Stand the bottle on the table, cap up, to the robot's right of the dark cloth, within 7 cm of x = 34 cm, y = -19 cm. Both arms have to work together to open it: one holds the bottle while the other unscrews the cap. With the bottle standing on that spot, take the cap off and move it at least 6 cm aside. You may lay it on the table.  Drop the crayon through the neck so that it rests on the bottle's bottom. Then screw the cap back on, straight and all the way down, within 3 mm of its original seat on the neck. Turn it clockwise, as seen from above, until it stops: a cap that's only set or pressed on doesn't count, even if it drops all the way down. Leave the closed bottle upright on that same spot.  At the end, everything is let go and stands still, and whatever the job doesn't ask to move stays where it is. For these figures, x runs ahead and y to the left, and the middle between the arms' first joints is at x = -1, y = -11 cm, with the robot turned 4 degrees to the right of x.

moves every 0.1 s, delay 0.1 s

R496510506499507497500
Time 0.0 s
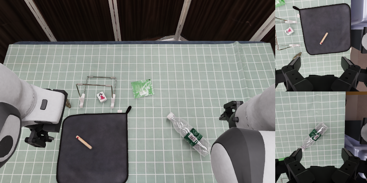C568 R556640273501600499495499400085e550555155 L434639282501600501492501400085e425555163

R492520512498515494500
R488531517496521491500
R488541519494523489500
R490548520493524489500
R492551521493523489500
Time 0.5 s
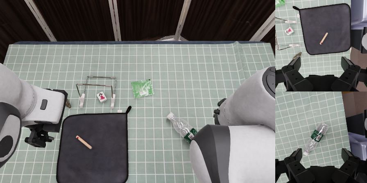C568 R551646276508600497475499403085e548553162 L434639282501600501492501400085e425555163

R497539518494518492500
R498538519495517492500
R498538520495517492500
R499534518496516492500
R496539518496516492500
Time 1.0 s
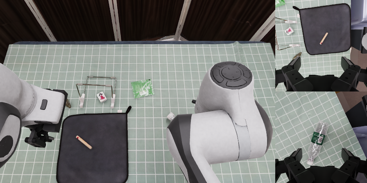C568 R548661281515598489453497412085e545548180 L434639282501600501492501400085e425555163

R496542518496516492500
R495542517496515492500
R497532514496511494500
R498528513497509495500
R499524513498509495500
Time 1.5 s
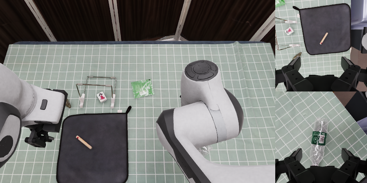C568 R545674285520596481438498422085e546547198 L434639282501600501492501400085e425555163

R500522512498508495500
R500520510498507496500
R500519509498506496500
R500517509499505497500
R501515508499504497500
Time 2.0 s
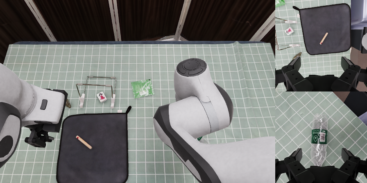C568 R544680288522595477431498428085e547548207 L434639282501600501492501400085e425555163

R501514508499504497500
R501514507499504497500
R501513507499504497500
R501511506500503497500
R501508505
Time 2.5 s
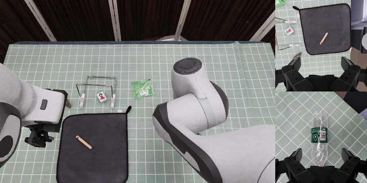C568 R544683289522594475428499431085e548549212 L434639282501600501492501400085e425555163

R502506504
R502505503
R503505503
R503505503
R502505503
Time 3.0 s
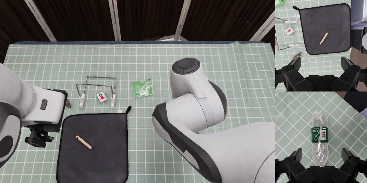C568 R544684289523594475427500431085e548550214 L434639282501600501492501400085e425555163

R501504502
R500502502
hold
hold
hold
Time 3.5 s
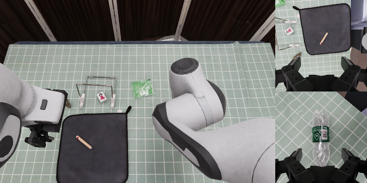C568 R544685290524594475427500432085e549550215 L434639282501600501492501400085e425555163

hold
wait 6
R505513495
R509527492
R509531491
R510540489
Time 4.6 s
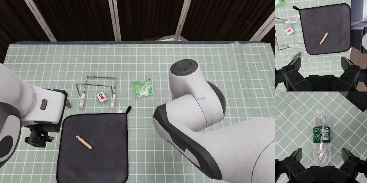C568 R545687290525594476427502431085e549551217 L434639282501600501492501400085e425555163

R510541489
R510539490
R507529492
R506524493
R505520494
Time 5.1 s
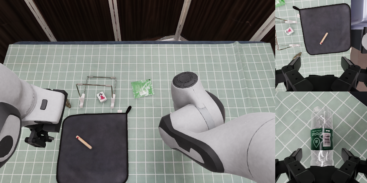C568 R548700287525594475427501431085e552553224 L434639282501600501492501400085e425555163

R505519494
R505518494
R505516494
R504515494
R504514494
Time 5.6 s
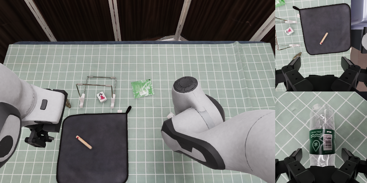C568 R549705286525594475427501431085e553555228 L434639282501600501492501400085e425555163

R504514494
R504514494
R503511495
R502508496
R501506497
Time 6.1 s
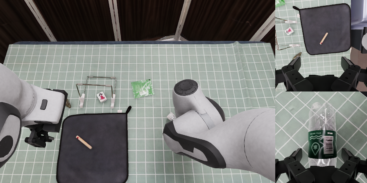C568 R550708285524594475427501432085e554556230 L434639282501600501492501400085e425555163

R501505497
R501504497
R501504497
R501503497
R500502498
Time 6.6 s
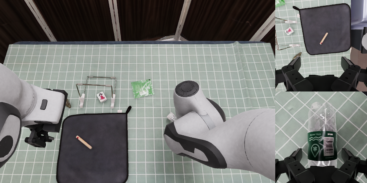C568 R550709284524594475427501432085e554556230 L434639282501600501492501400085e425555163

hold
hold
hold
hold
hold
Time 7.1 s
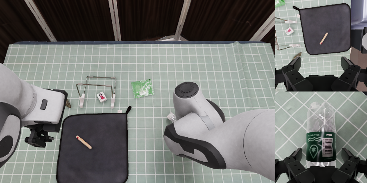C568 R550709284524594475427501432085e554556230 L434639282501600501492501400085e425555163

hold
R500499501500499500460
R500499501500499500460
R500499501500499500460
R500499501500500500460
R500499501500500500460
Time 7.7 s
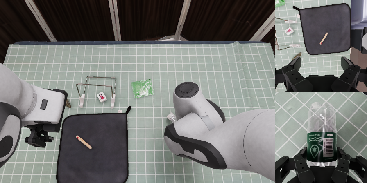C568 R550709284524594475427501432059e554556230 L434639282501600501492501400085e425555163

R500499501500500500460
R500499501500500500460
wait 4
R498484501501498504490
R496470501502496508490
R495460500503495510490
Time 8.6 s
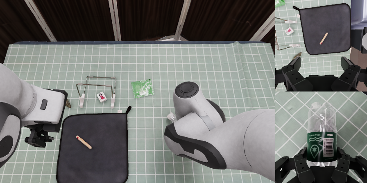C568 R550708284523594476428500431059e553556229 L434639282501600501492501400085e425555163

R490456497505493515490 L512501500
R487458491507492518490 L525501500
R483465488508490521490 L537502501
R481471487509489522490 L545503501
R480477487510489522490 L547503502
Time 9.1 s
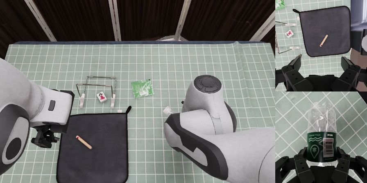C568 R544695287503599483436489424059e551550215 L439639281500600501491501400085e425555163

R480480488510489522490 L546504504
R478483490510489522490 L545504505
R477483491510489522490 L545505506
R477484492510489522490 L545506506
R476485492509489522490 L546506506497499499500
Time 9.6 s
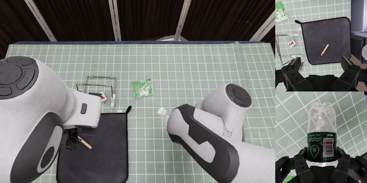C568 R536689286476597494451482414059e548548205 L455640281500600503491503400085e425554165

R474485491509489523490 L547506506497499499500
R473485492509489524490 L547506506497499499500
R473486492509489524490 L547506506
R472487493509489524490 L548506506
R472488494509490525490 L548506506
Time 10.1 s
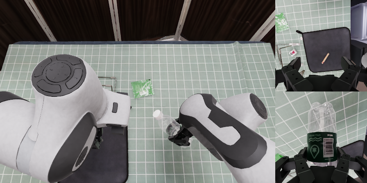C568 R527685284450587498469481407059e549547203 L470640281500600502490502400085e427552171

R471490496509490525490 L548506505
R472494498509490526490 L548506505
R473499500509490526490 L548507505
R473503503509490526490 L548508504
R474505506509490526490 L547509504498498499500
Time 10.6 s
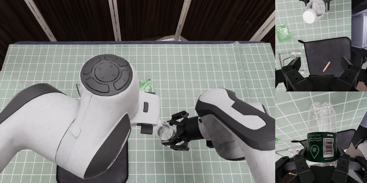C568 R517682281428569498488485402059e551548207 L485641282499600502490502401085e429550178

R475507508509490526490 L545511504497498499500
R477508509509491526490 L542513504497498499500
R484506511507494521490 L531511504
R486509512507496519490 L527512504
R487510512506497517490 L524512504
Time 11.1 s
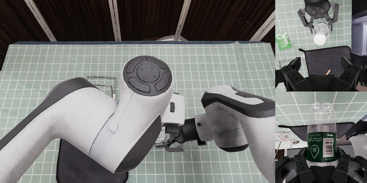C568 R510684280413548491506492400059e555553222 L498644282499600501491501400085e433548186

R487509511506498516490 L523511503
R490506511505499513490 L519509502
R493506511504501509490 L517509502
R495504511503502507490 L515508503
R496503510503503506490 L515508503
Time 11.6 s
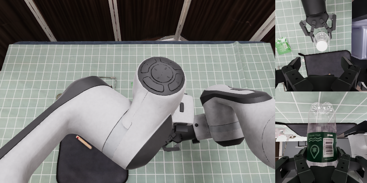C568 R507689280409539488511496401059e557558233 L503646282500600500491500400085e434548190

R496502510503503505490 L515508503
R496503510503503505490 L515509503
R497505509503503505490 L515509504
R497505509503503505490 L512508504
R497504509503503504490 L509507504
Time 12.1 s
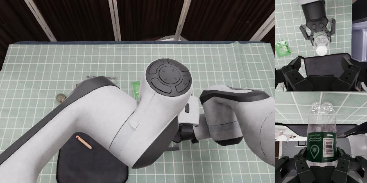C568 R507690280408538488512497401059e558559234 L507648282501600499492500400085e435547193

R496504509503503504490 L507505504
R496504510502503504490 L505505504
R496504510502503504490 L505504503
R496504510502503504490 L503503502
R497505508502502503490 L502502501
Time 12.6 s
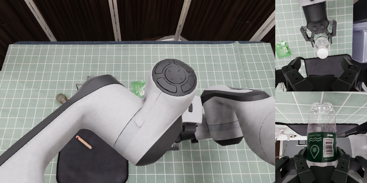C568 R507690281407536489511498401059e558559235 L509649282500600500492500400085e436547195

R499504505
R499504504
R499504504
R499504504
R499504504
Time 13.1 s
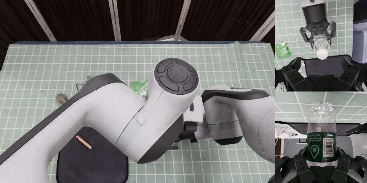C568 R506690282407534490510499401059e559560236 L509649283500600499492499400085e437547196

R499503503
R499504503
R499504503
R499504503
R499504503
R499504503
R499504503
R499504503 L498508499501500500465
R499504503 L498516498501500500465
R499504503 L497522498501500500465
R499504503 L497520497500500501480
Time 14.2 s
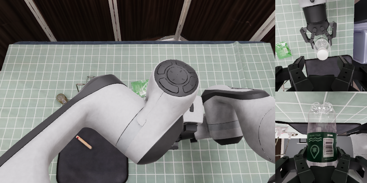C568 R506690282407534490510499400059e559560236 L509650283500600500492500400063e437547196

R499504503 L497520498499500501495
R499504503 L499519499
R500504503 L500518500
R499504503 L500519500
R499504503 L499518500
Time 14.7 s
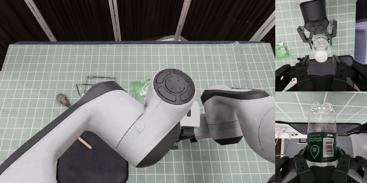C568 R506690282407534490510499400059e559560236 L509655282499600501492500400050e437547197

R500504503 L499518500
R500504503 L499517499
R500504503 L499514499
R500504503 L500511500
R500504503 L500509500
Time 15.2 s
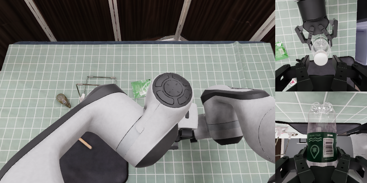C568 R506690282407534490510499400059e559560236 L509659282499600500492500400050e438547199

R500504503 L500507501
R500504503 L499507500
R500504503 L499507500
R500504503 L499507500
R500504503 L500505501
R500504503 L500503501
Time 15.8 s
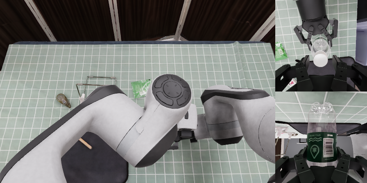C568 R506690282407534490510499400059e559560236 L508660281499600500492500400050e438547200

R500504503
R500504503
R500504503 L499498501
R500504503 L499498501
R500504503 L499498501
R500504503 L499498501
R500504503 L500498501
R500504503 L500498500
R500504503
R500504503
R500504503 L500498500500500500460
R500504503 L500498500500500500460
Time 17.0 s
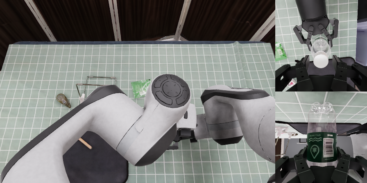C568 R506690282407534490510499400059e559560237 L508661282499600499492499400050e438547201

R500504503 L500498500500500500460
R500504503 L500499500500500500465
R500504502 L499499499500500500470
R500504502 L500499499500500500470
R500504502 L500499499500500500470
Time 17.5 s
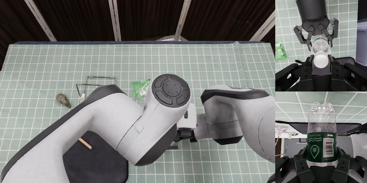C568 R506690282406534491510499400059e559560237 L509661282500600500492500400030e438547201

R500504502
R500504502
R500504502
R500504502
R500504502 L500499499500481500490
R500504502 L500499499500462500490
R500504502 L500499499500447500490
R500504502 L499499499500441499490
R500504502 L499498499500439499490
R500504501 L499498499500438499490
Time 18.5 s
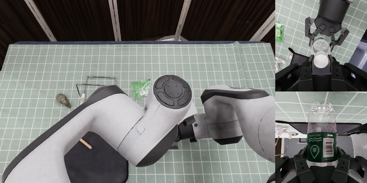C568 R506690282406534491510500400059e559561237 L509661282499600500544501410029e439547200

R500504501 L499498499500437498490
R500504501 L499498499499436498490
R500504501 L499498499499436498490
R500504501 L499498499499436498490
R500504501 L499493499499456498490
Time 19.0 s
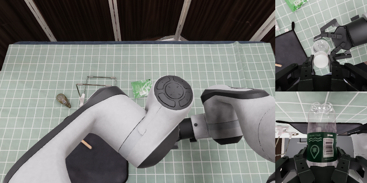C568 R506690282406534491509500400059e559561237 L509661282498600501596502472029e440548199

R500503501 L499489499499475498490
R500503500 L499479499498489498490
R500503500 L499470499498494498490
R501503500 L499474499498497498490
R501504500 L499482498499498498490
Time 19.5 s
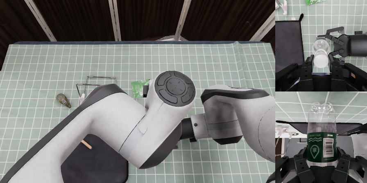C568 R506690282406534491509500400059e559561237 L509655282499600501600501500029e440548195

R501504500 L499492497
R501504500 L499498496497499498490
R501504500 L499501496497499498490
R501504500 L499501496497499498490
R501504500 L499501498
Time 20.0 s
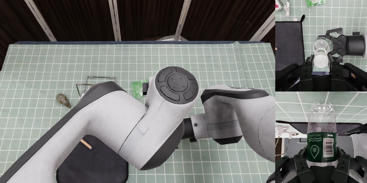C568 R506690282406534491509500400059e559561237 L509652282499600501600501502029e440548193

R501504500 L499500498
R501504500
R501504500 L501501498
R501504500 L501501498
R501504500
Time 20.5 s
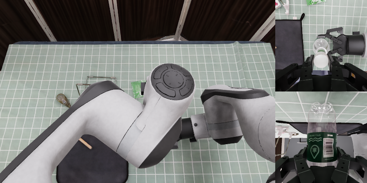C568 R506690282406534491509500400059e559561237 L508652282500600500600500503029e439548193

R501504500
R501504500
R501504500
R501504500
R501504500
R501504500
R501504500
R501504500 L496506513
R501504500 L491513526
R501504500 L487520538
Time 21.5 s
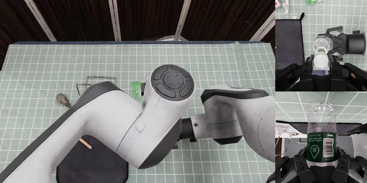C568 R506690282406534491509500400059e559561237 L508652282500600500600500502029e439548194

R501504500 L488521538
R501504500 L490529539
R501504500 L493534539
R501504500 L495537541
R501504500 L499531535
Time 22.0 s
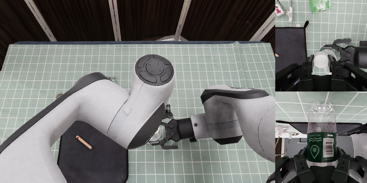C568 R506690282406534491509500400059e559561237 L502659292500600501600500503029e439548202

R501504500 L500534533
R501504500 L501537532
R501504500 L501542532
R501504500 L503536528
R501504500 L504539526
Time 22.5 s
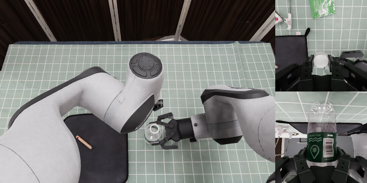C568 R506690282406534491509500400059e559561237 L498672301500600500600500500029e439550217

R501504500 L504542527
R501503500 L503546527
R501504500 L505540524
R501504500 L506543522
R501504500 L507545522
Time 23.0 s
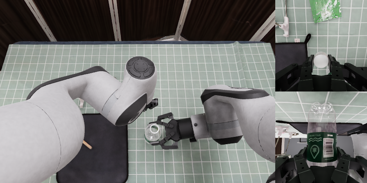C568 R506690282406534491510500400059e559561237 L496686306500600499600500500029e438554231

R501504500 L507546522
R501503500 L508538519
R501504500 L509536517
R501504500 L510532515
R501504500 L510529513
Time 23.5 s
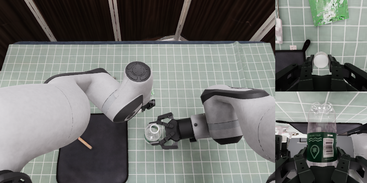C568 R506690282406534491510500400059e559561237 L495699310500600499600500500029e439560242

R501504500 L510527512
R501504500 L510524511
R501503500 L509521511
R501503500 L509518511
R501503500 L508517511
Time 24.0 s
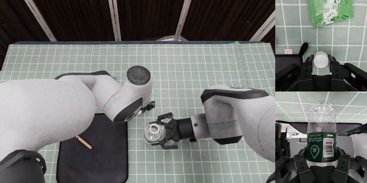C568 R506690282406534491510500400059e559561237 L495706310500600498600500500029e440563247

R501504500 L508516510
R501504500 L508517510
R501504500 L509516510
R501504500 L509513510
R501504500 L509511510
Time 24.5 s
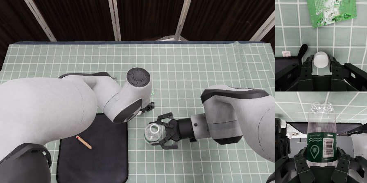C568 R506690282406534491510500400059e559561237 L495709310500600498600500500029e441565249

R501503500 L509509510
R501504500 L508508510
R501503500 L508508510
R501504500 L507508508
R501503500 L506507505
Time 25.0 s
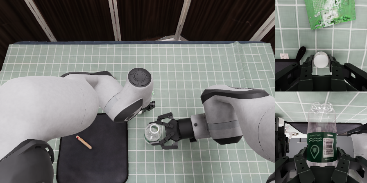C568 R506690282406534491510500400059e559561237 L496710312500600500600500501029e441566251

R501503500 L503504503
R501504500
R501504500 L499498500
R501504500 L498496499
R501503500 L498496499
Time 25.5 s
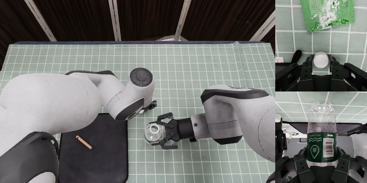C568 R506690282406534491510500400059e559561237 L498712313500600499600500502029e441568253

R501504500 L498497499
R501504500 L498497499
R501503500 L498497499
R501504500 L498497499
R501504500 L498497499
R501504500 L498497499
R501503500 L498497498
R501504500 L498498498
R501504500 L498499497
R501504500 L498500496
R501504500 L498501496
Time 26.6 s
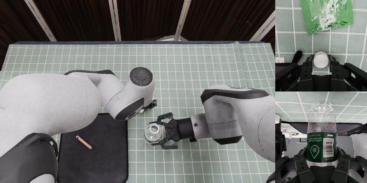C568 R506690282406534491510500400059e559561237 L498711314500600500600500502029e441568253

R501504500 L499500498
R501504500
R501504500
R501504500
R501504500
R501504500
R501504500
R501504500 L500501500500500500518
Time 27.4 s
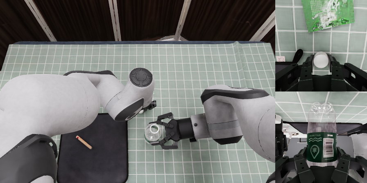C568 R506690282406534491510500400059e559561237 L497711313500600500600500502029e441568252

R501503500 L500501500500500500518
R501503500 L500501500500500500518
R501503500 L500500500500500500513
R501503500 L501500499
R501503500 L501500499
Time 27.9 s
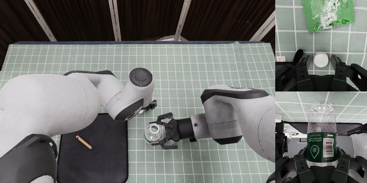C568 R506690282406534491510500400059e559561237 L497711313500600500600500502047e441567252

R501503500 L501500499
R501503500 L500500500
R501503500
R501503500
R501503500
R501503500
R501503500 L499483499500495500500
R501503500 L497465498500490500500
R501503500 L485464489499485500500
R501504500 L473468479499482500500
R501504500 L465479472499482500500
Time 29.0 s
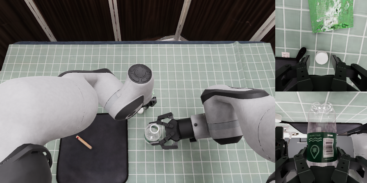C568 R506690282406534491510500400059e559561237 L496705313500600501599500511047e441564248

R501503500 L459487467499482500500
R501503500 L458491467499482499500
R501503500 L459492469500482499500
R501503500 L470493477500486499500
R501503500 L471493478501486499500
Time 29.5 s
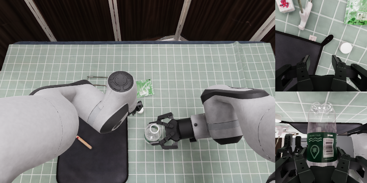C568 R506690282406534491510500400059e559561237 L481700303499600499595502532047e437556236

R501504500 L470492478501485498500
R501503500 L465492476501483498500
R501503500 L471493481501487499500
R501503500 L468492480502487499500
R501503500 L467492479502486499500
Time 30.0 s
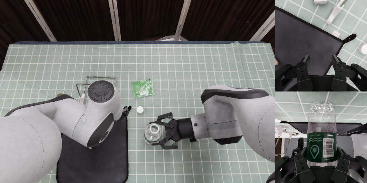C568 R506690282406534491510500400059e559561237 L469699295499600498588502548047e435552226

R501504500 L463492476502484499500
R501504500 L470493481502487499500
R501503500 L468493481502487500500
R501503500 L467494480502487500500
R501503500 L464495479501486499500
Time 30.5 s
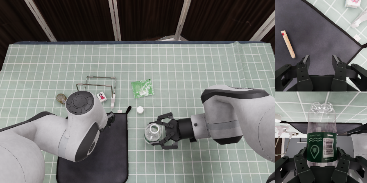C568 R506690282406534491509500400059e559561237 L457697287499600498578501563047e434549216

R501503500 L470496482502488499500
R501503500 L473497484502490500500
R501503500 L477498487502492500500
R501503500 L479499489502493500500
R501503500 L482500492502493499500
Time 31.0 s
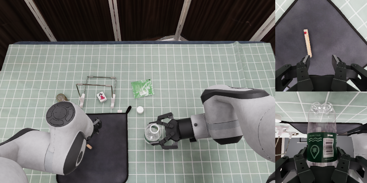C568 R506690282406534491509500400059e559561237 L447697280499600498568502574047e433547208

R501503500 L484500494502494499500
R501503500 L487500496501495499500
R501503500 L489499497501496499500
R501503500 L490499498501497500500
R501503500 L490499498502497500500
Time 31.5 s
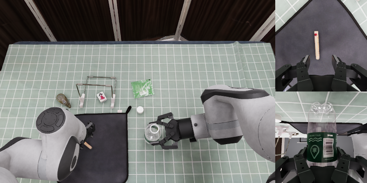C568 R506690282406534491509500400059e559561237 L442698276500600498562502578047e433547206

R501503500 L490499498502497500500
R501503500 L492498499
R501503500 L494498500
R501503500 L496497502
R501503500 L498497503
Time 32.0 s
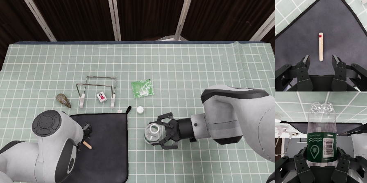C568 R506690282406534491509500400059e559561237 L439698275499600499560502580047e432547205

R501503500 L498498503
R501503500 L498498503
R501503500 L498498502
R501503500 L499499501
R501503500
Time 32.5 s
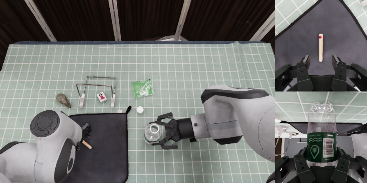C568 R506690282406534491509500400059e559561237 L439698276500600500559500581047e433547204

R501503500
R501503500
R501503500
R501503500
R501503500
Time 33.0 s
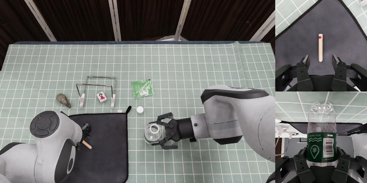C568 R506690282406534491509500400059e559561237 L439698276500600500559500580047e433547204

R501503500
R501503500 L500510500500501500500
R501503500 L500518501
R501503500 L500524500499502500500
R501503500 L501523500
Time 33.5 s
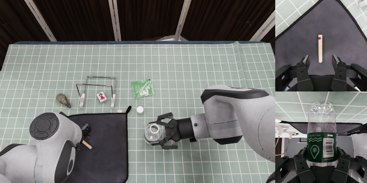C568 R506690282406534491509500400059e559561237 L438698276499600502560499580047e433547205

R501503500 L503525500497502499500
R501503500 L504524502497501499500
R501503500 L504523502
R501503500 L505522503
R501503500 L506521503498498499500
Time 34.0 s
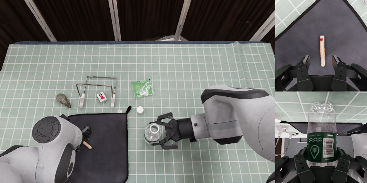C568 R506690282406534491509500400059e559561237 L437704275499600502562499578047e432548212

R501503500 L507518504498498499500
R501503500 L507518504498498499500
R501503500 L506518505497498499500
R501503500 L505516505497497498500
R501503500 L504514506497497498500
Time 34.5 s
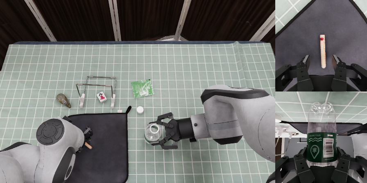C568 R506690282406534491509500400059e559561237 L438707274499600502563499578047e430549217

R501503500 L503512506498498498500
R501503500 L504510506498498499500
R501503500 L504510506
R501503500 L504509506498498499500
R501503500 L504509504498498499500
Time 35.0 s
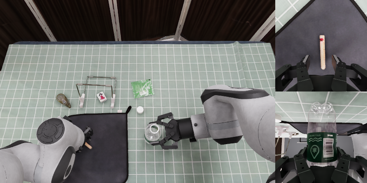C568 R506690282406534491509500400059e559561237 L438708275499600502562499578047e430549220

R501503500 L504509501
R501503500 L504507499
R501503500 L503504498
R501503500 L502500499
R501503500 L501498500
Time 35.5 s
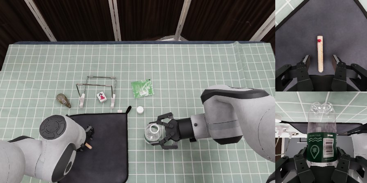C568 R506690282406534491509500400059e559561237 L439711276500600499561500579047e428551225

R501503500 L499496500
R501503500 L499496500
R501503500 L498497500
R501503500 L498497500
R501503500 L498497500
R501503500 L499497499
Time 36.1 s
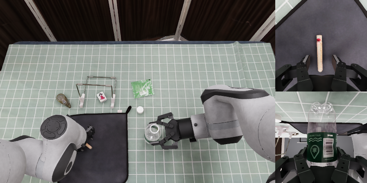C568 R506690282406534491509500400059e559561237 L439711276500600499561500579047e428551225

R501503500 L499497499
R501503500 L499497499
R501503500 L499497499
R501503500 L499498498
R501503500 L499499497
R501503500 L499500496
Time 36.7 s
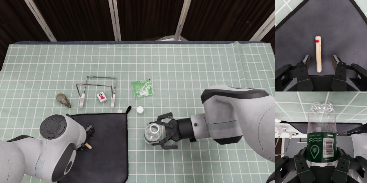C568 R506690282406534491509500400059e559561237 L439710277500600501561500579047e429551225

R501503500 L500500496
R501503500 L500500497
R501503500
R501503500
R501503500
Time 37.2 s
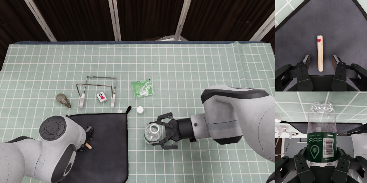C568 R506690282406534491509500400059e559561237 L439710276500600500561500579047e429550224

R501503500
R501503500 L501500500500500500460
R501503500 L501500500500500500460
R501503500 L501500500500500499460
R501503500 L500500500500500499467
R501503500 L500500500500500500482
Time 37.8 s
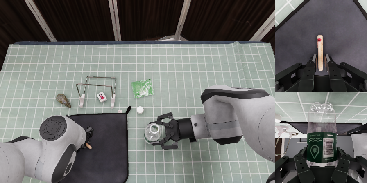C568 R506690282406534491509500400059e559561237 L439710276500600500561500580014e429550224

R501503500 L498501500500501500490
R501503500 L497501500500501500490
R501503500 L497501500500501500490
R501503500 L497501500
R501503500 L497501501
R501503500 L497501501
R501503500 L497500501
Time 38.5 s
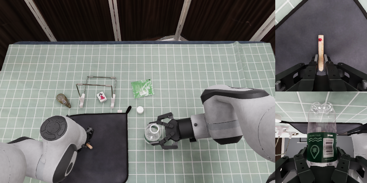C568 R506690282406534491509500400059e559561237 L439710276500600500561500579010e429550223

R501503500 L499481500497500496490
R501503500 L500461500493500491490
R501503500 L513452501489500485490e515488438
R501503500 L528445506487500479490e512490443
R501503500 L544442511487500476490
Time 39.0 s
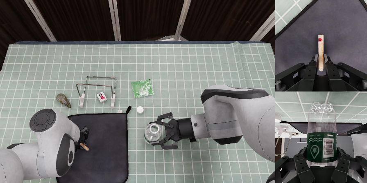C568 R506690282406534491509500400059e559561237 L437705274507599490561503579010e431549217

R501503500 L551447513487500476490
R501503500 L554453512485499476490
R501503500 L556457512484499475490
R501503500 L558458513483499475490
R501503500 L560458514483499475490
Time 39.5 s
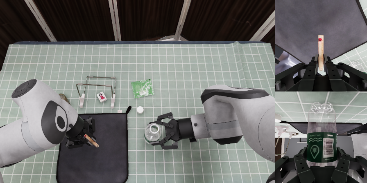C568 R506690282406533491509500400059e559561237 L453684275534590472561501579010e432547205

R501503500 L561459515482499475490
R501503500 L562461515482500474490
R501503500 L562462516481500474490
R501503500 L561463517481500474490
R501503500 L560462517480500474490
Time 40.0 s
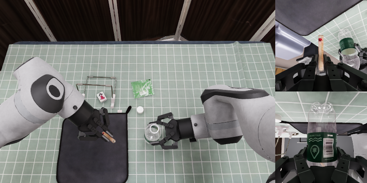C568 R506690282406533491510500400059e559561237 L471666276557569456561500579010e431547210

R501503500 L560462517480500475490
R501503500 L560461517480500475490
R501503500 L560460517479499475490
R501503500 L560460517479499476490
R501503500 L559460517478500477490
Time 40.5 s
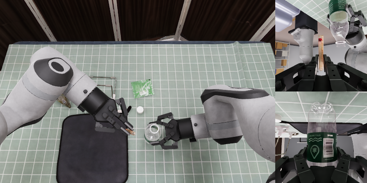C568 R506690282406533491510500400059e559561237 L489649279574538444561497579010e429550222

R501503500 L556464516478501477490
R501503500 L553468515478501477490
R501503500 L539487513483501484490
R501503500 L527503512488501490490
R501503500 L518512511491500495490
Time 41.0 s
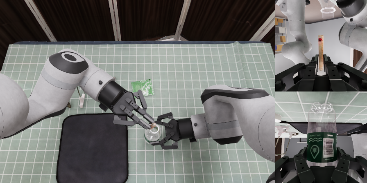C568 R506690282406533491510500400059e559561237 L504638280579507439561497579010e429554234

R501503500 L514511510493500496490
R501503500 L513510509495500496490
R501503500 L513509508496500497490
R501503500 L513510508497500497490
R501503500 L513511507498500497490
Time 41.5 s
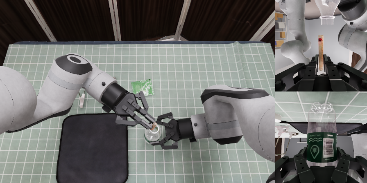C568 R506690282406533491510500400059e559561237 L505641281579503439561500579010e428557239

R501503500 L513511507498500497490
R501503500 L513509507498500497490
R501503500 L513508508
R501503500 L513507508
R501503500 L513506508
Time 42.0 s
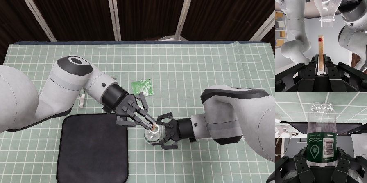C568 R506690282406533491510500400059e559561237 L505643281579502439561500579010e428558241

R501503500 L513506508
R501503500 L512505507
R501503500 L510504505
R501503500 L506502503
R501503500 L502500501
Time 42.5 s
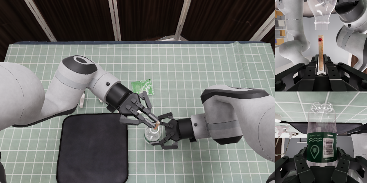C568 R506690282406533491510500400059e559561237 L508644283579499438562500579010e428560244

R501503500
R501503500 L498497500
R501503500 L498497499
R501503500 L498498499
R501503500 L498498498
R501503500 L498498498
R501503500 L498498498
R501503500 L498498498
R501503500 L498498498
R501503500 L499499498
R501503500 L499500497
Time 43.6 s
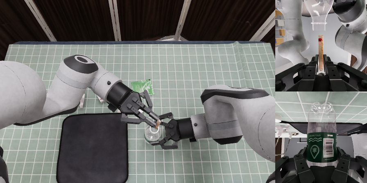C568 R506690282406533491510500400059e559561237 L508644284579499438562500579010e428560245

R501503500 L499501497
R501503500 L499501497
R501503500
R501503500
R501503500
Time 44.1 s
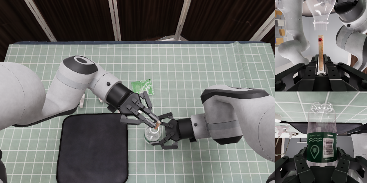C568 R506690282406533491510500400059e559561237 L508644283579499439561500579010e428560244

R501503500
R501503500
R501503500 L500502502
R501503500 L499504503
R501503500 L499507503
R501503500 L499509503
R501503500 L499511502
R501503500 L499513502
R501503500 L499514501
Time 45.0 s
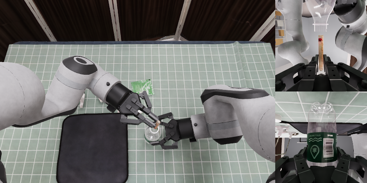C568 R506690282406533491510500400059e559561237 L508645283579500439561500579010e428560244

R501503500 L499515501
R501503500 L499516502
R501503500 L499517502
R501503500 L499515502
R501503500 L499513502
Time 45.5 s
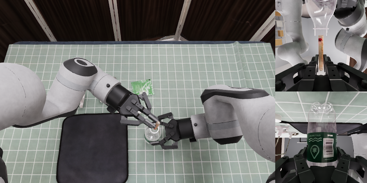C568 R506690282406533491510500400059e559561237 L508647283580500440560501580010e428560245

R501503500 L499511502
R501503500 L499509502
R501503500 L499508502
R501503500 L499506503
R501503500 L499503503
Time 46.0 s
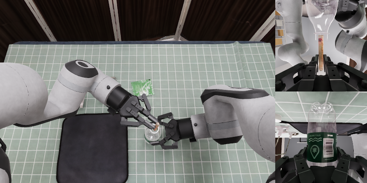C568 R506690282406533491510500400059e559561237 L507650283580499440560500580010e428562247

R501503500 L500501503
R501503500
R501503500 L501498500
R501503500 L501497498
R501503500 L500498498
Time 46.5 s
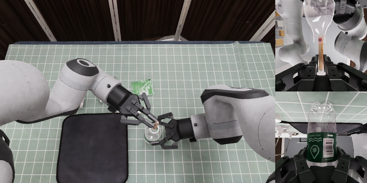C568 R506690282406533491510500400059e559561237 L507651284579500439561500579010e428563249

R501503500 L499498498
R501503500 L499498498
R501503500 L499498499
R501503500 L499498499
R501504500
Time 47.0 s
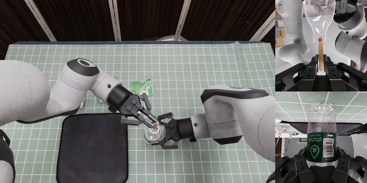C568 R506690282406533491509500400059e559561237 L507650284579499438562500579010e428563249

R501504500
R501504500 L500499499500499501520
R501504500 L500499499500499501520
R501504500 L500499499500499501520
R501504500 L500499499500499501511
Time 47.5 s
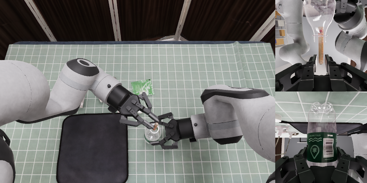C568 R506690282406533491509500400059e559561237 L507650284579499438562500579024e428563249

R501504500
R501504500
R501504500
R501504500
R501504500
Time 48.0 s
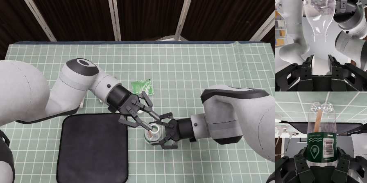C568 R506690282406533491509500400059e559561237 L507650284579499438562500579030e428563249

R501504500
R501503500
R501503500 L498500513505500506520
R501503500 L494499526511501512520
R501503500 L491499534516503517519
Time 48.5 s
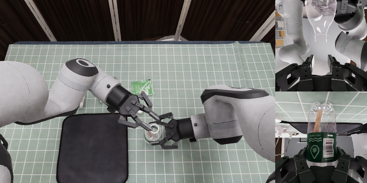C568 R506690282406533491509500400059e559561237 L507650284579502439561500579036e428562247

R501503500 L489497538519505520508
R501503500 L491501536520505521500
R501503500 L493507532520505521500
R501503500 L494515526519505520500
R501503500 L495520522518505520500
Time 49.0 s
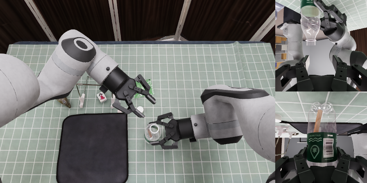C568 R506690282406533491509500400059e559561237 L503651296573536442563497578050e430558240

R501503500 L495524520518505520500
R501503500 L495525519518505520500
R501503500 L495527518518505520500
R501503500 L495528516518505520500
R501503500 L495532514518505520500
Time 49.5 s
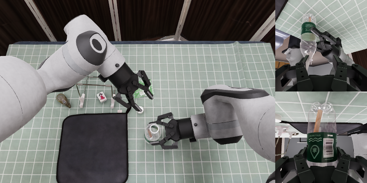C568 R506690282406533491509500400059e559561237 L501659304557566452567496574050e433555236

R501503500 L495535511518505520500
R501503500 L495539509518504520500
R501503500 L495542508518504520500
R501503500 L495546507517504520500
R501503500 L495549506517505520500
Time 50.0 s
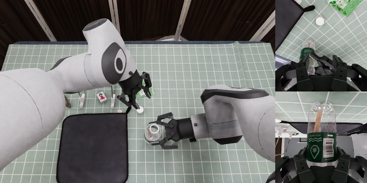C568 R506690282406533491509500400059e559561237 L499672309536588470571496571050e437555234

R501503500 L498537503512504514500
R501503500 L499539504510504513500
R501503500 L498540506510503512500
R501503500 L498542509510503512500
R501503500 L501535507506503509500
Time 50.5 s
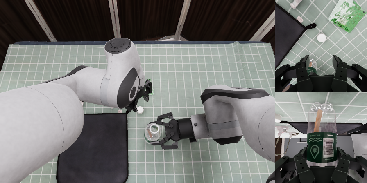C568 R506690282406533491509500400059e559561237 L497684310517598486573497568050e440555233

R501503500 L502533505505503508500
R501503500 L502530506505502507500
R501503500 L502528507505502507500
R501503500 L502526505504502506500
R501503500 L502524505503502505500
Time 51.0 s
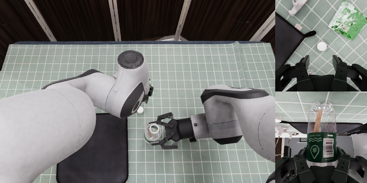C568 R506690282406533491509500400059e559561237 L497692311507600494574498567050e443557236

R501503500 L502523505503502505500
R501503500 L502523505503502505500
R501503500 L502523505503502505500
R501503500 L503522504502502504500
R501503500 L503520503501502503500
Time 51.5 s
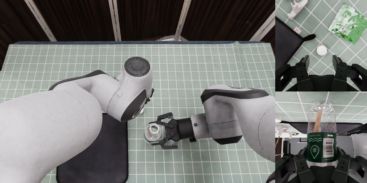C568 R506690282406533491509500400059e559561237 L497696312502600499575499566050e445558238

R501503500 L503517503
R501503500 L502515503
R501503500 L502513504
R501503500 L502513504
R501503500 L503512503
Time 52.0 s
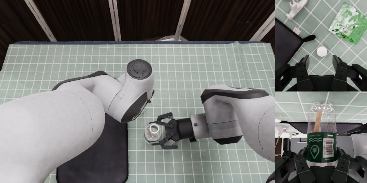C568 R506690282406533491509500400059e559561237 L497698312501600500575499566050e446559239

R501503500 L503509503
R501503500 L503505504
R501503500 L503501505
R501503500 L502498504
R501503500 L500497502
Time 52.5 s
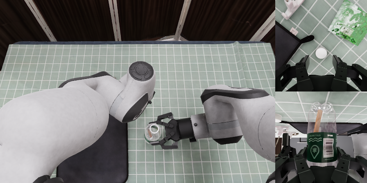C568 R506690282406533491509500400059e559561237 L497701313500600500576500565050e448561241

R501503500 L499497499
R501503500 L498498498
R501503500 L498499497
R501503500 L498499497
R501503500 L498499497
R501503500 L498498497
R501503500 L499498498
R501503500 L499498498
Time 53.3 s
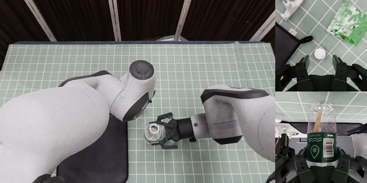C568 R506690282406533491509500400059e559561237 L498701313500600500576500565050e448561241

R501503500 L499498499
R501503500 L499498499
R501503500 L500507499
R501503500 L500514499
R501503500 L500520499
R501503500 L500520500
R501503500 L501522501
R501503500 L502522502
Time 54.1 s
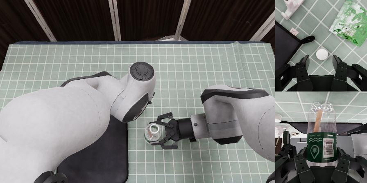C568 R506690282406533491509500400059e559561237 L497703312499600499576502565050e448562242

R501503500 L503521503
R501503500 L504519503
R501503500 L504518504
R501503500 L504518504
R501503500 L504517505
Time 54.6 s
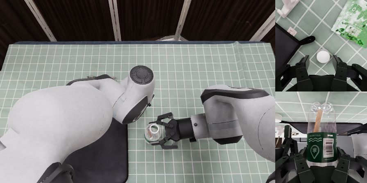C568 R506690282406533491509500400059e559561237 L496708312499600498576502565050e449564245

R501503500 L504515505
R501503500 L504512505
R501503500 L504510506
R501503500 L504508506
R501503500 L504508506
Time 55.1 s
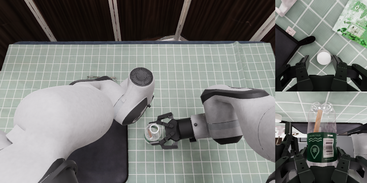C568 R506690282406533491509500400059e559561237 L496710311499600498576502565050e450565246

R501503500 L504508506
R501503500 L504507505
R501503500 L503506504
R501503500 L502503503
R501503500 L501501502
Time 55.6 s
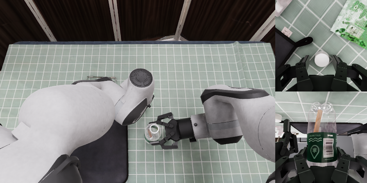C568 R506690282406533491509500400059e559561237 L497712313500600499576500565050e451566247

R501503500
R501503500 L500498500
R501503500 L500498500
R501503500 L499498499
R501503500 L499498499
R501503500 L499499499
R501503500 L499499499
R501503500 L499499499
R501503500 L499499499
R501503500 L499499499500500500460
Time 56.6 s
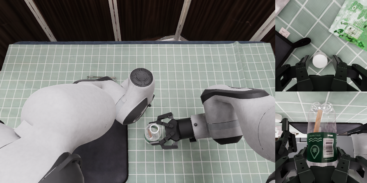C568 R506690282406533491509500400059e559561237 L498712313500600500576500565050e451567248

R501503500 L499499499500500500460
R501503500 L499499499500500500460
R501504500 L499499499500500500465
R501504500 L499499499500500500471
R501504500 L499499499500500500471
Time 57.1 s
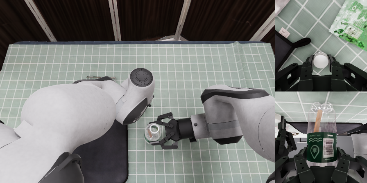C568 R506690282406533491509500400059e559561237 L498712313500600500576500565029e451567247

R501504500 L499499499500500500471
R501504500 L499499499
R501504500 L499499499
R501503500 L499499499
R501503500 L499499499
R501503500 L500476497
R501503500 L501454495
R501503500 L502434489
R501503500 L505421482499499500490
R501503500 L506418475499498499490
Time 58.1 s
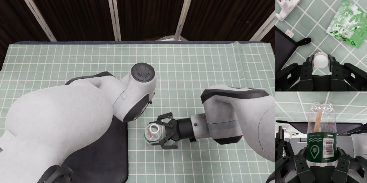C568 R506690282406533491509500400059e559561237 L498702314499600501576500565029e449562242

R501503500 L506420472498497499490
R501503500 L506424471498497498490
R501503500 L506428471498497498490
R501503500 L508431471498497498490
R501503500 L510432470498497498490
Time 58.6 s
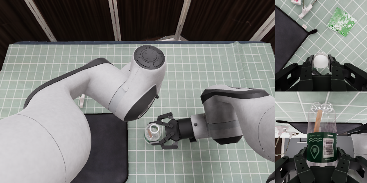C568 R506690282406533491509500400059e559561237 L500671308498600501575500567029e441551222

R501503500 L513435463498497498490
R501503500 L517438458498498498490
R501503500 L521456454498499498490
R501503500 L522474454498499498490
R501503500 L520491458497500498490
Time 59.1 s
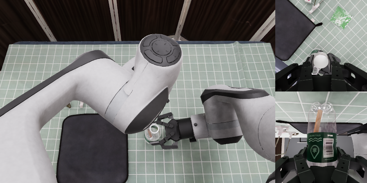C568 R506690282406533491509500400059e559561237 L503648296498600502573500569029e435547205

R501503500 L516501462497500498490
R501503500 L511504472497500498490
R501503500 L508508480497499498490
R501503500 L507510485498499497490
R501503500 L507511488498500497490
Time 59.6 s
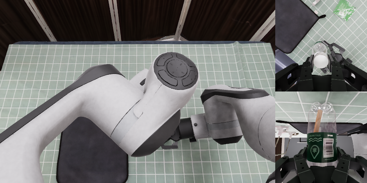C568 R506690282406533491509500400059e559561237 L507648286497600501573501569029e433547199

R501503500 L508511490498500497490
R501503500 L509511490499500497490
R501503500 L510510491499500496490
R501503500 L511511491499500496490
R501503500 L510510491498500497490
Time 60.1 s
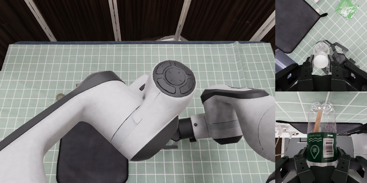C568 R506690282406533491509500400059e559561237 L506651284497600501573501569029e433547199

R501503500 L510508492498500497490
R501503500 L510505494498500497490
R501503500 L511503495499499496490
R501503500 L511503496499499496490
R501503500 L511503495499500497490
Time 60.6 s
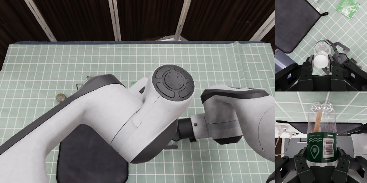C568 R506690282406533491509500400059e559561237 L506653283497600501573501569029e434547199

R501503500 L510503495498500497490
R501503500 L508503496
R501503500 L505502499
R501503500 L502502501
R501503500 L501502502
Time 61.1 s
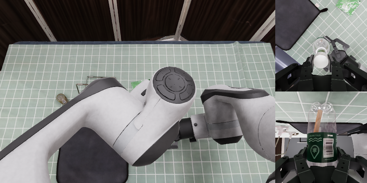C568 R506690282406533491509500400059e559561237 L509653282500600500572500569029e434547199

R501503500 L500501502
R501503500 L500501502
R501503500 L500501502
R501503500 L500501502
R501503500
R501503500
R501503500
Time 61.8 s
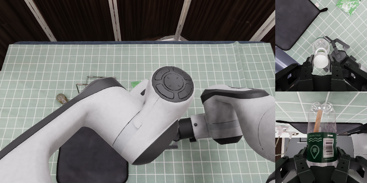C568 R506690282406533491509500400059e559561237 L509654282500600500572501569029e434547200

R501503500 L501498500
R501503500 L501498500
R501503500 L501501501
R501503500 L500503502
R501503500 L500506502
R501503500 L500509502
R501503500 L499511501
R501503500 L499511501
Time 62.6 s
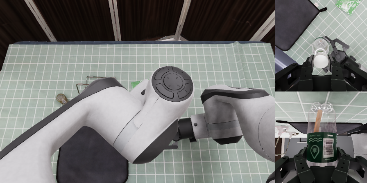C568 R506690282406533491509500400059e559561237 L509655282500600499573500569029e434547200

R501503500 L498512500
R501503500 L498511499
R501503500 L497512499
R501503500 L497513499
R501503500 L497515500
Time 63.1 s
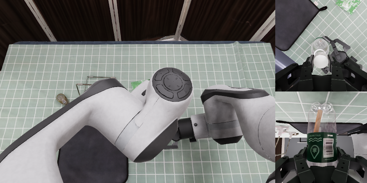C568 R506690282406533491509500400059e559561237 L509658282500600499573501569029e435547202

R501503500 L498515501
R501503500 L499511501501507500490
R501503500 L499507501501515500490
R501503500 L499507501501521500490
R501503500 L499507501501523500490
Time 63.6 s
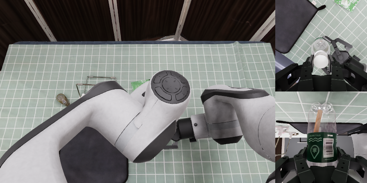C568 R506690282406533491509500400059e559561237 L509660282500600498578501562029e436547203

R501503500 L499507501502516500490
R501503500 L499506501502509500490
R501503500 L499505501502504500490
R501503500 L499505501
R501503500 L499505501
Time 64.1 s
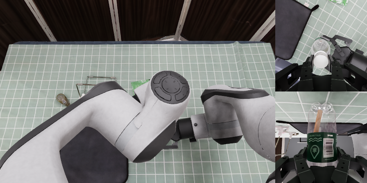C568 R506690282406533491509500400059e559561237 L509661282500600498587501549029e436547203

R501503500 L499505501
R501503500 L499505501
R501503500 L499505501
R501503500 L499505501
R501503500 L499505501
R501503500 L499505501
R501503500 L499505501
R501503500 L499505501
R501503500 L499505501501509500490
R501503500 L499505501501517500490
R501503500 L499504501501522500490
R501503500 L499504501501524500490
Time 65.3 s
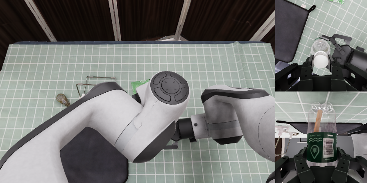C568 R506690282406533491509500400059e559561237 L509661282500600498592500539029e436547203

R501503500 L499503501501525500490
R501503500 L499503501501526500490
R501503500 L499502501501538500490
R501503500 L499501501502550500490
R501503499 L499501501502559500490
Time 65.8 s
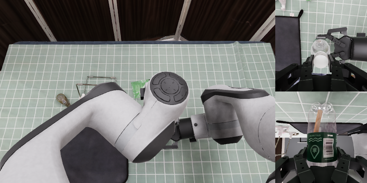C568 R506690283406533491509500400059e559561237 L509661282501600498600499500029e436547204

R501503499 L499501501502563500490
R501503499 L499500501502564501490
R501503499 L499500501502565501490
R501503499 L499500501502553501490
R501503499 L500500500502542501490
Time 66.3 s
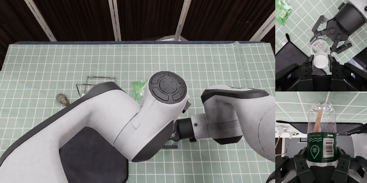C568 R506690283406533491509500400059e559561237 L509661282501600498569498428029e435547204

R501503499 L500500500502534501490
R501503499 L500500500502532501490
R501503499 L500500500502523501490
R501504498 L500501499502516502490
R501504497 L500501499502510502490
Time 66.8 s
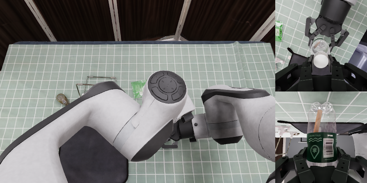C568 R506690283406533492508499400059e559561237 L509661283501600499539498408030e435547204

R500504497 L500501498502508502490
R500503497 L500501498501507502490
R500503497 L500501498501506502490
R500503497 L500501498501504501490
R500503497
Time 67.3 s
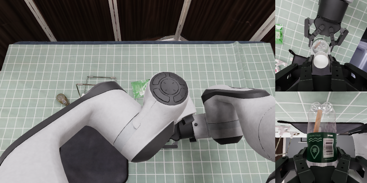C568 R506690283406533492508500400059e559561237 L509661283500600500534500406030e435547204

R500503497
R500503497
R500503497
R500503497
R500503497
R500503497 L499501498500500500530
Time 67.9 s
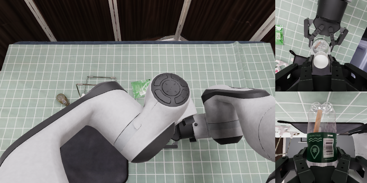C568 R506690283406533492508500400059e559561237 L509661283500600500532500405029e435547204

R500503497 L499500498500500500530
R500503497 L499500498500500500530
R500503497 L499500500500499500524
R500503497 L498497503500497500512
R500503497 L497496506500497500500
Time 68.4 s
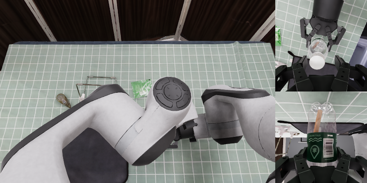C568 R506690283406533492508500400059e559561237 L509663281499600500529500404059e435547204

R500503497 L497496506500497500500
R500503497 L498496505500497500500
R500503497 L499496504
R500503497 L501496502
R500503497 L502497500
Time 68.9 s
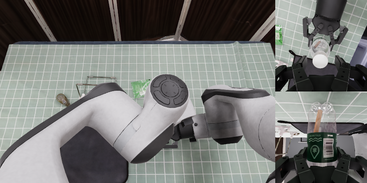C568 R506690283406533492508500400059e559561237 L508662283500600500530500405060e435547204

R500503497 L501498499
R500501498500499498525 L501486498500499500525
R500498499500499498525 L500473497499499500525
R500498499500499498525 L500461497499500500525
R499497499500499499521 L499453497500500500513
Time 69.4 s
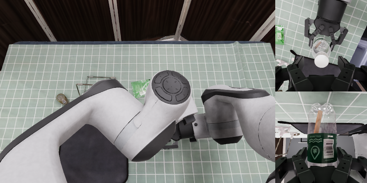C568 R506691283406534492508500400071e559561237 L509659283500600500532500405078e434547203

R511484500500498500508 L498451496
R524473502 L498452496
R534462502 L497467495
R537453500 L498482496
R533449497 L498495496
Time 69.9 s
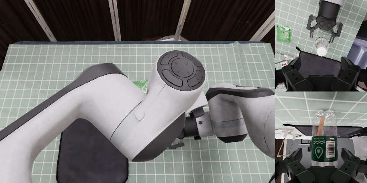C568 R512690285407536493508501400085e561561236 L509642283499600502532502405085e431547198

R520456493 L499501496
R513459491498498501500 L499502496
R509463488497497501500 L499502496
R509465487497497501500 L500502496
R510467486497497501500 L500502497
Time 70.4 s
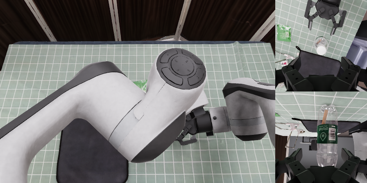C568 R520681288407535495507502400085e562557230 L509641283499600501532501405085e430547197

R509468487497497501500 L500501498
R508469487497497501500
R507470487497497501500
R507471487497497500500
R507471488497497500500
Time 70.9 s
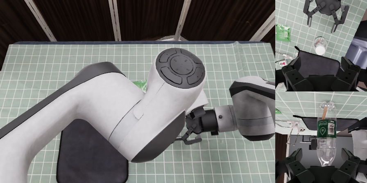C568 R523677288406535495507503400085e562556228 L509641282500600500533500405085e430547197

R505473488497497500500
R503475488497497501500
R502477487497497501500
R502479487496497501500
R502480487496497501500
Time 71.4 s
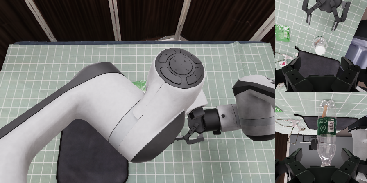C568 R524675288407535495507503400085e562555226 L509642282500600500532500405085e430547197

R501480487497497501500
R501482490
R501486493
R500492495
R499497495
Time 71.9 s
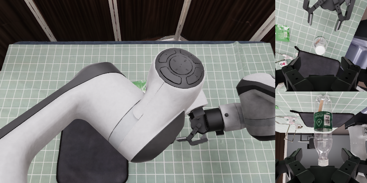C568 R525671286406534491509500400085e562554223 L509642282500600500532500405085e430547197

R498501495
R499504497
R500504499
R500503502
R501502503
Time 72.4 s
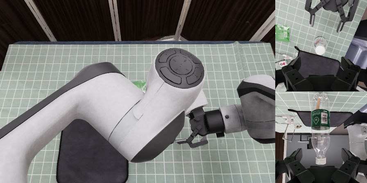C568 R525670284406534491509499400085e561553221 L509642282500600500532500405085e430547197

R501502503
R501502503
R500502503
R500502503
R500502503
R500502503
R500502503
R500501503
R499501502
R499501502
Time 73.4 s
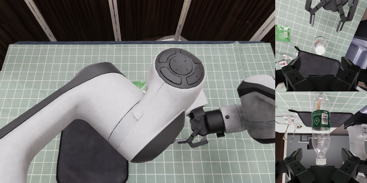C568 R525670284407534491509500400085e561553221 L509641282500600500532500405085e430547197

R499501502
R499501501
hold
hold
hold
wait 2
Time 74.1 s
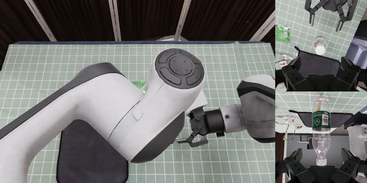C568 R525671285406534491509500400085e561553222 L509641282500600500532500405085e430547197

hold
hold
hold
hold
hold
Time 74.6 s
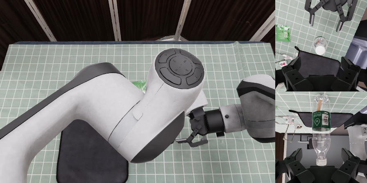C568 R525671285406534491509500400085e561553222 L509641282500600500532500405085e430547197

hold
hold
hold
hold
hold
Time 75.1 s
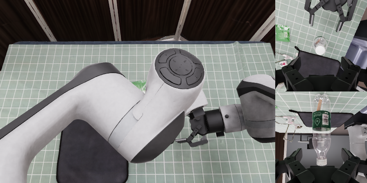C568 R525671285406534491509500400085e561553222 L509641282500600500532500405085e430547197

done
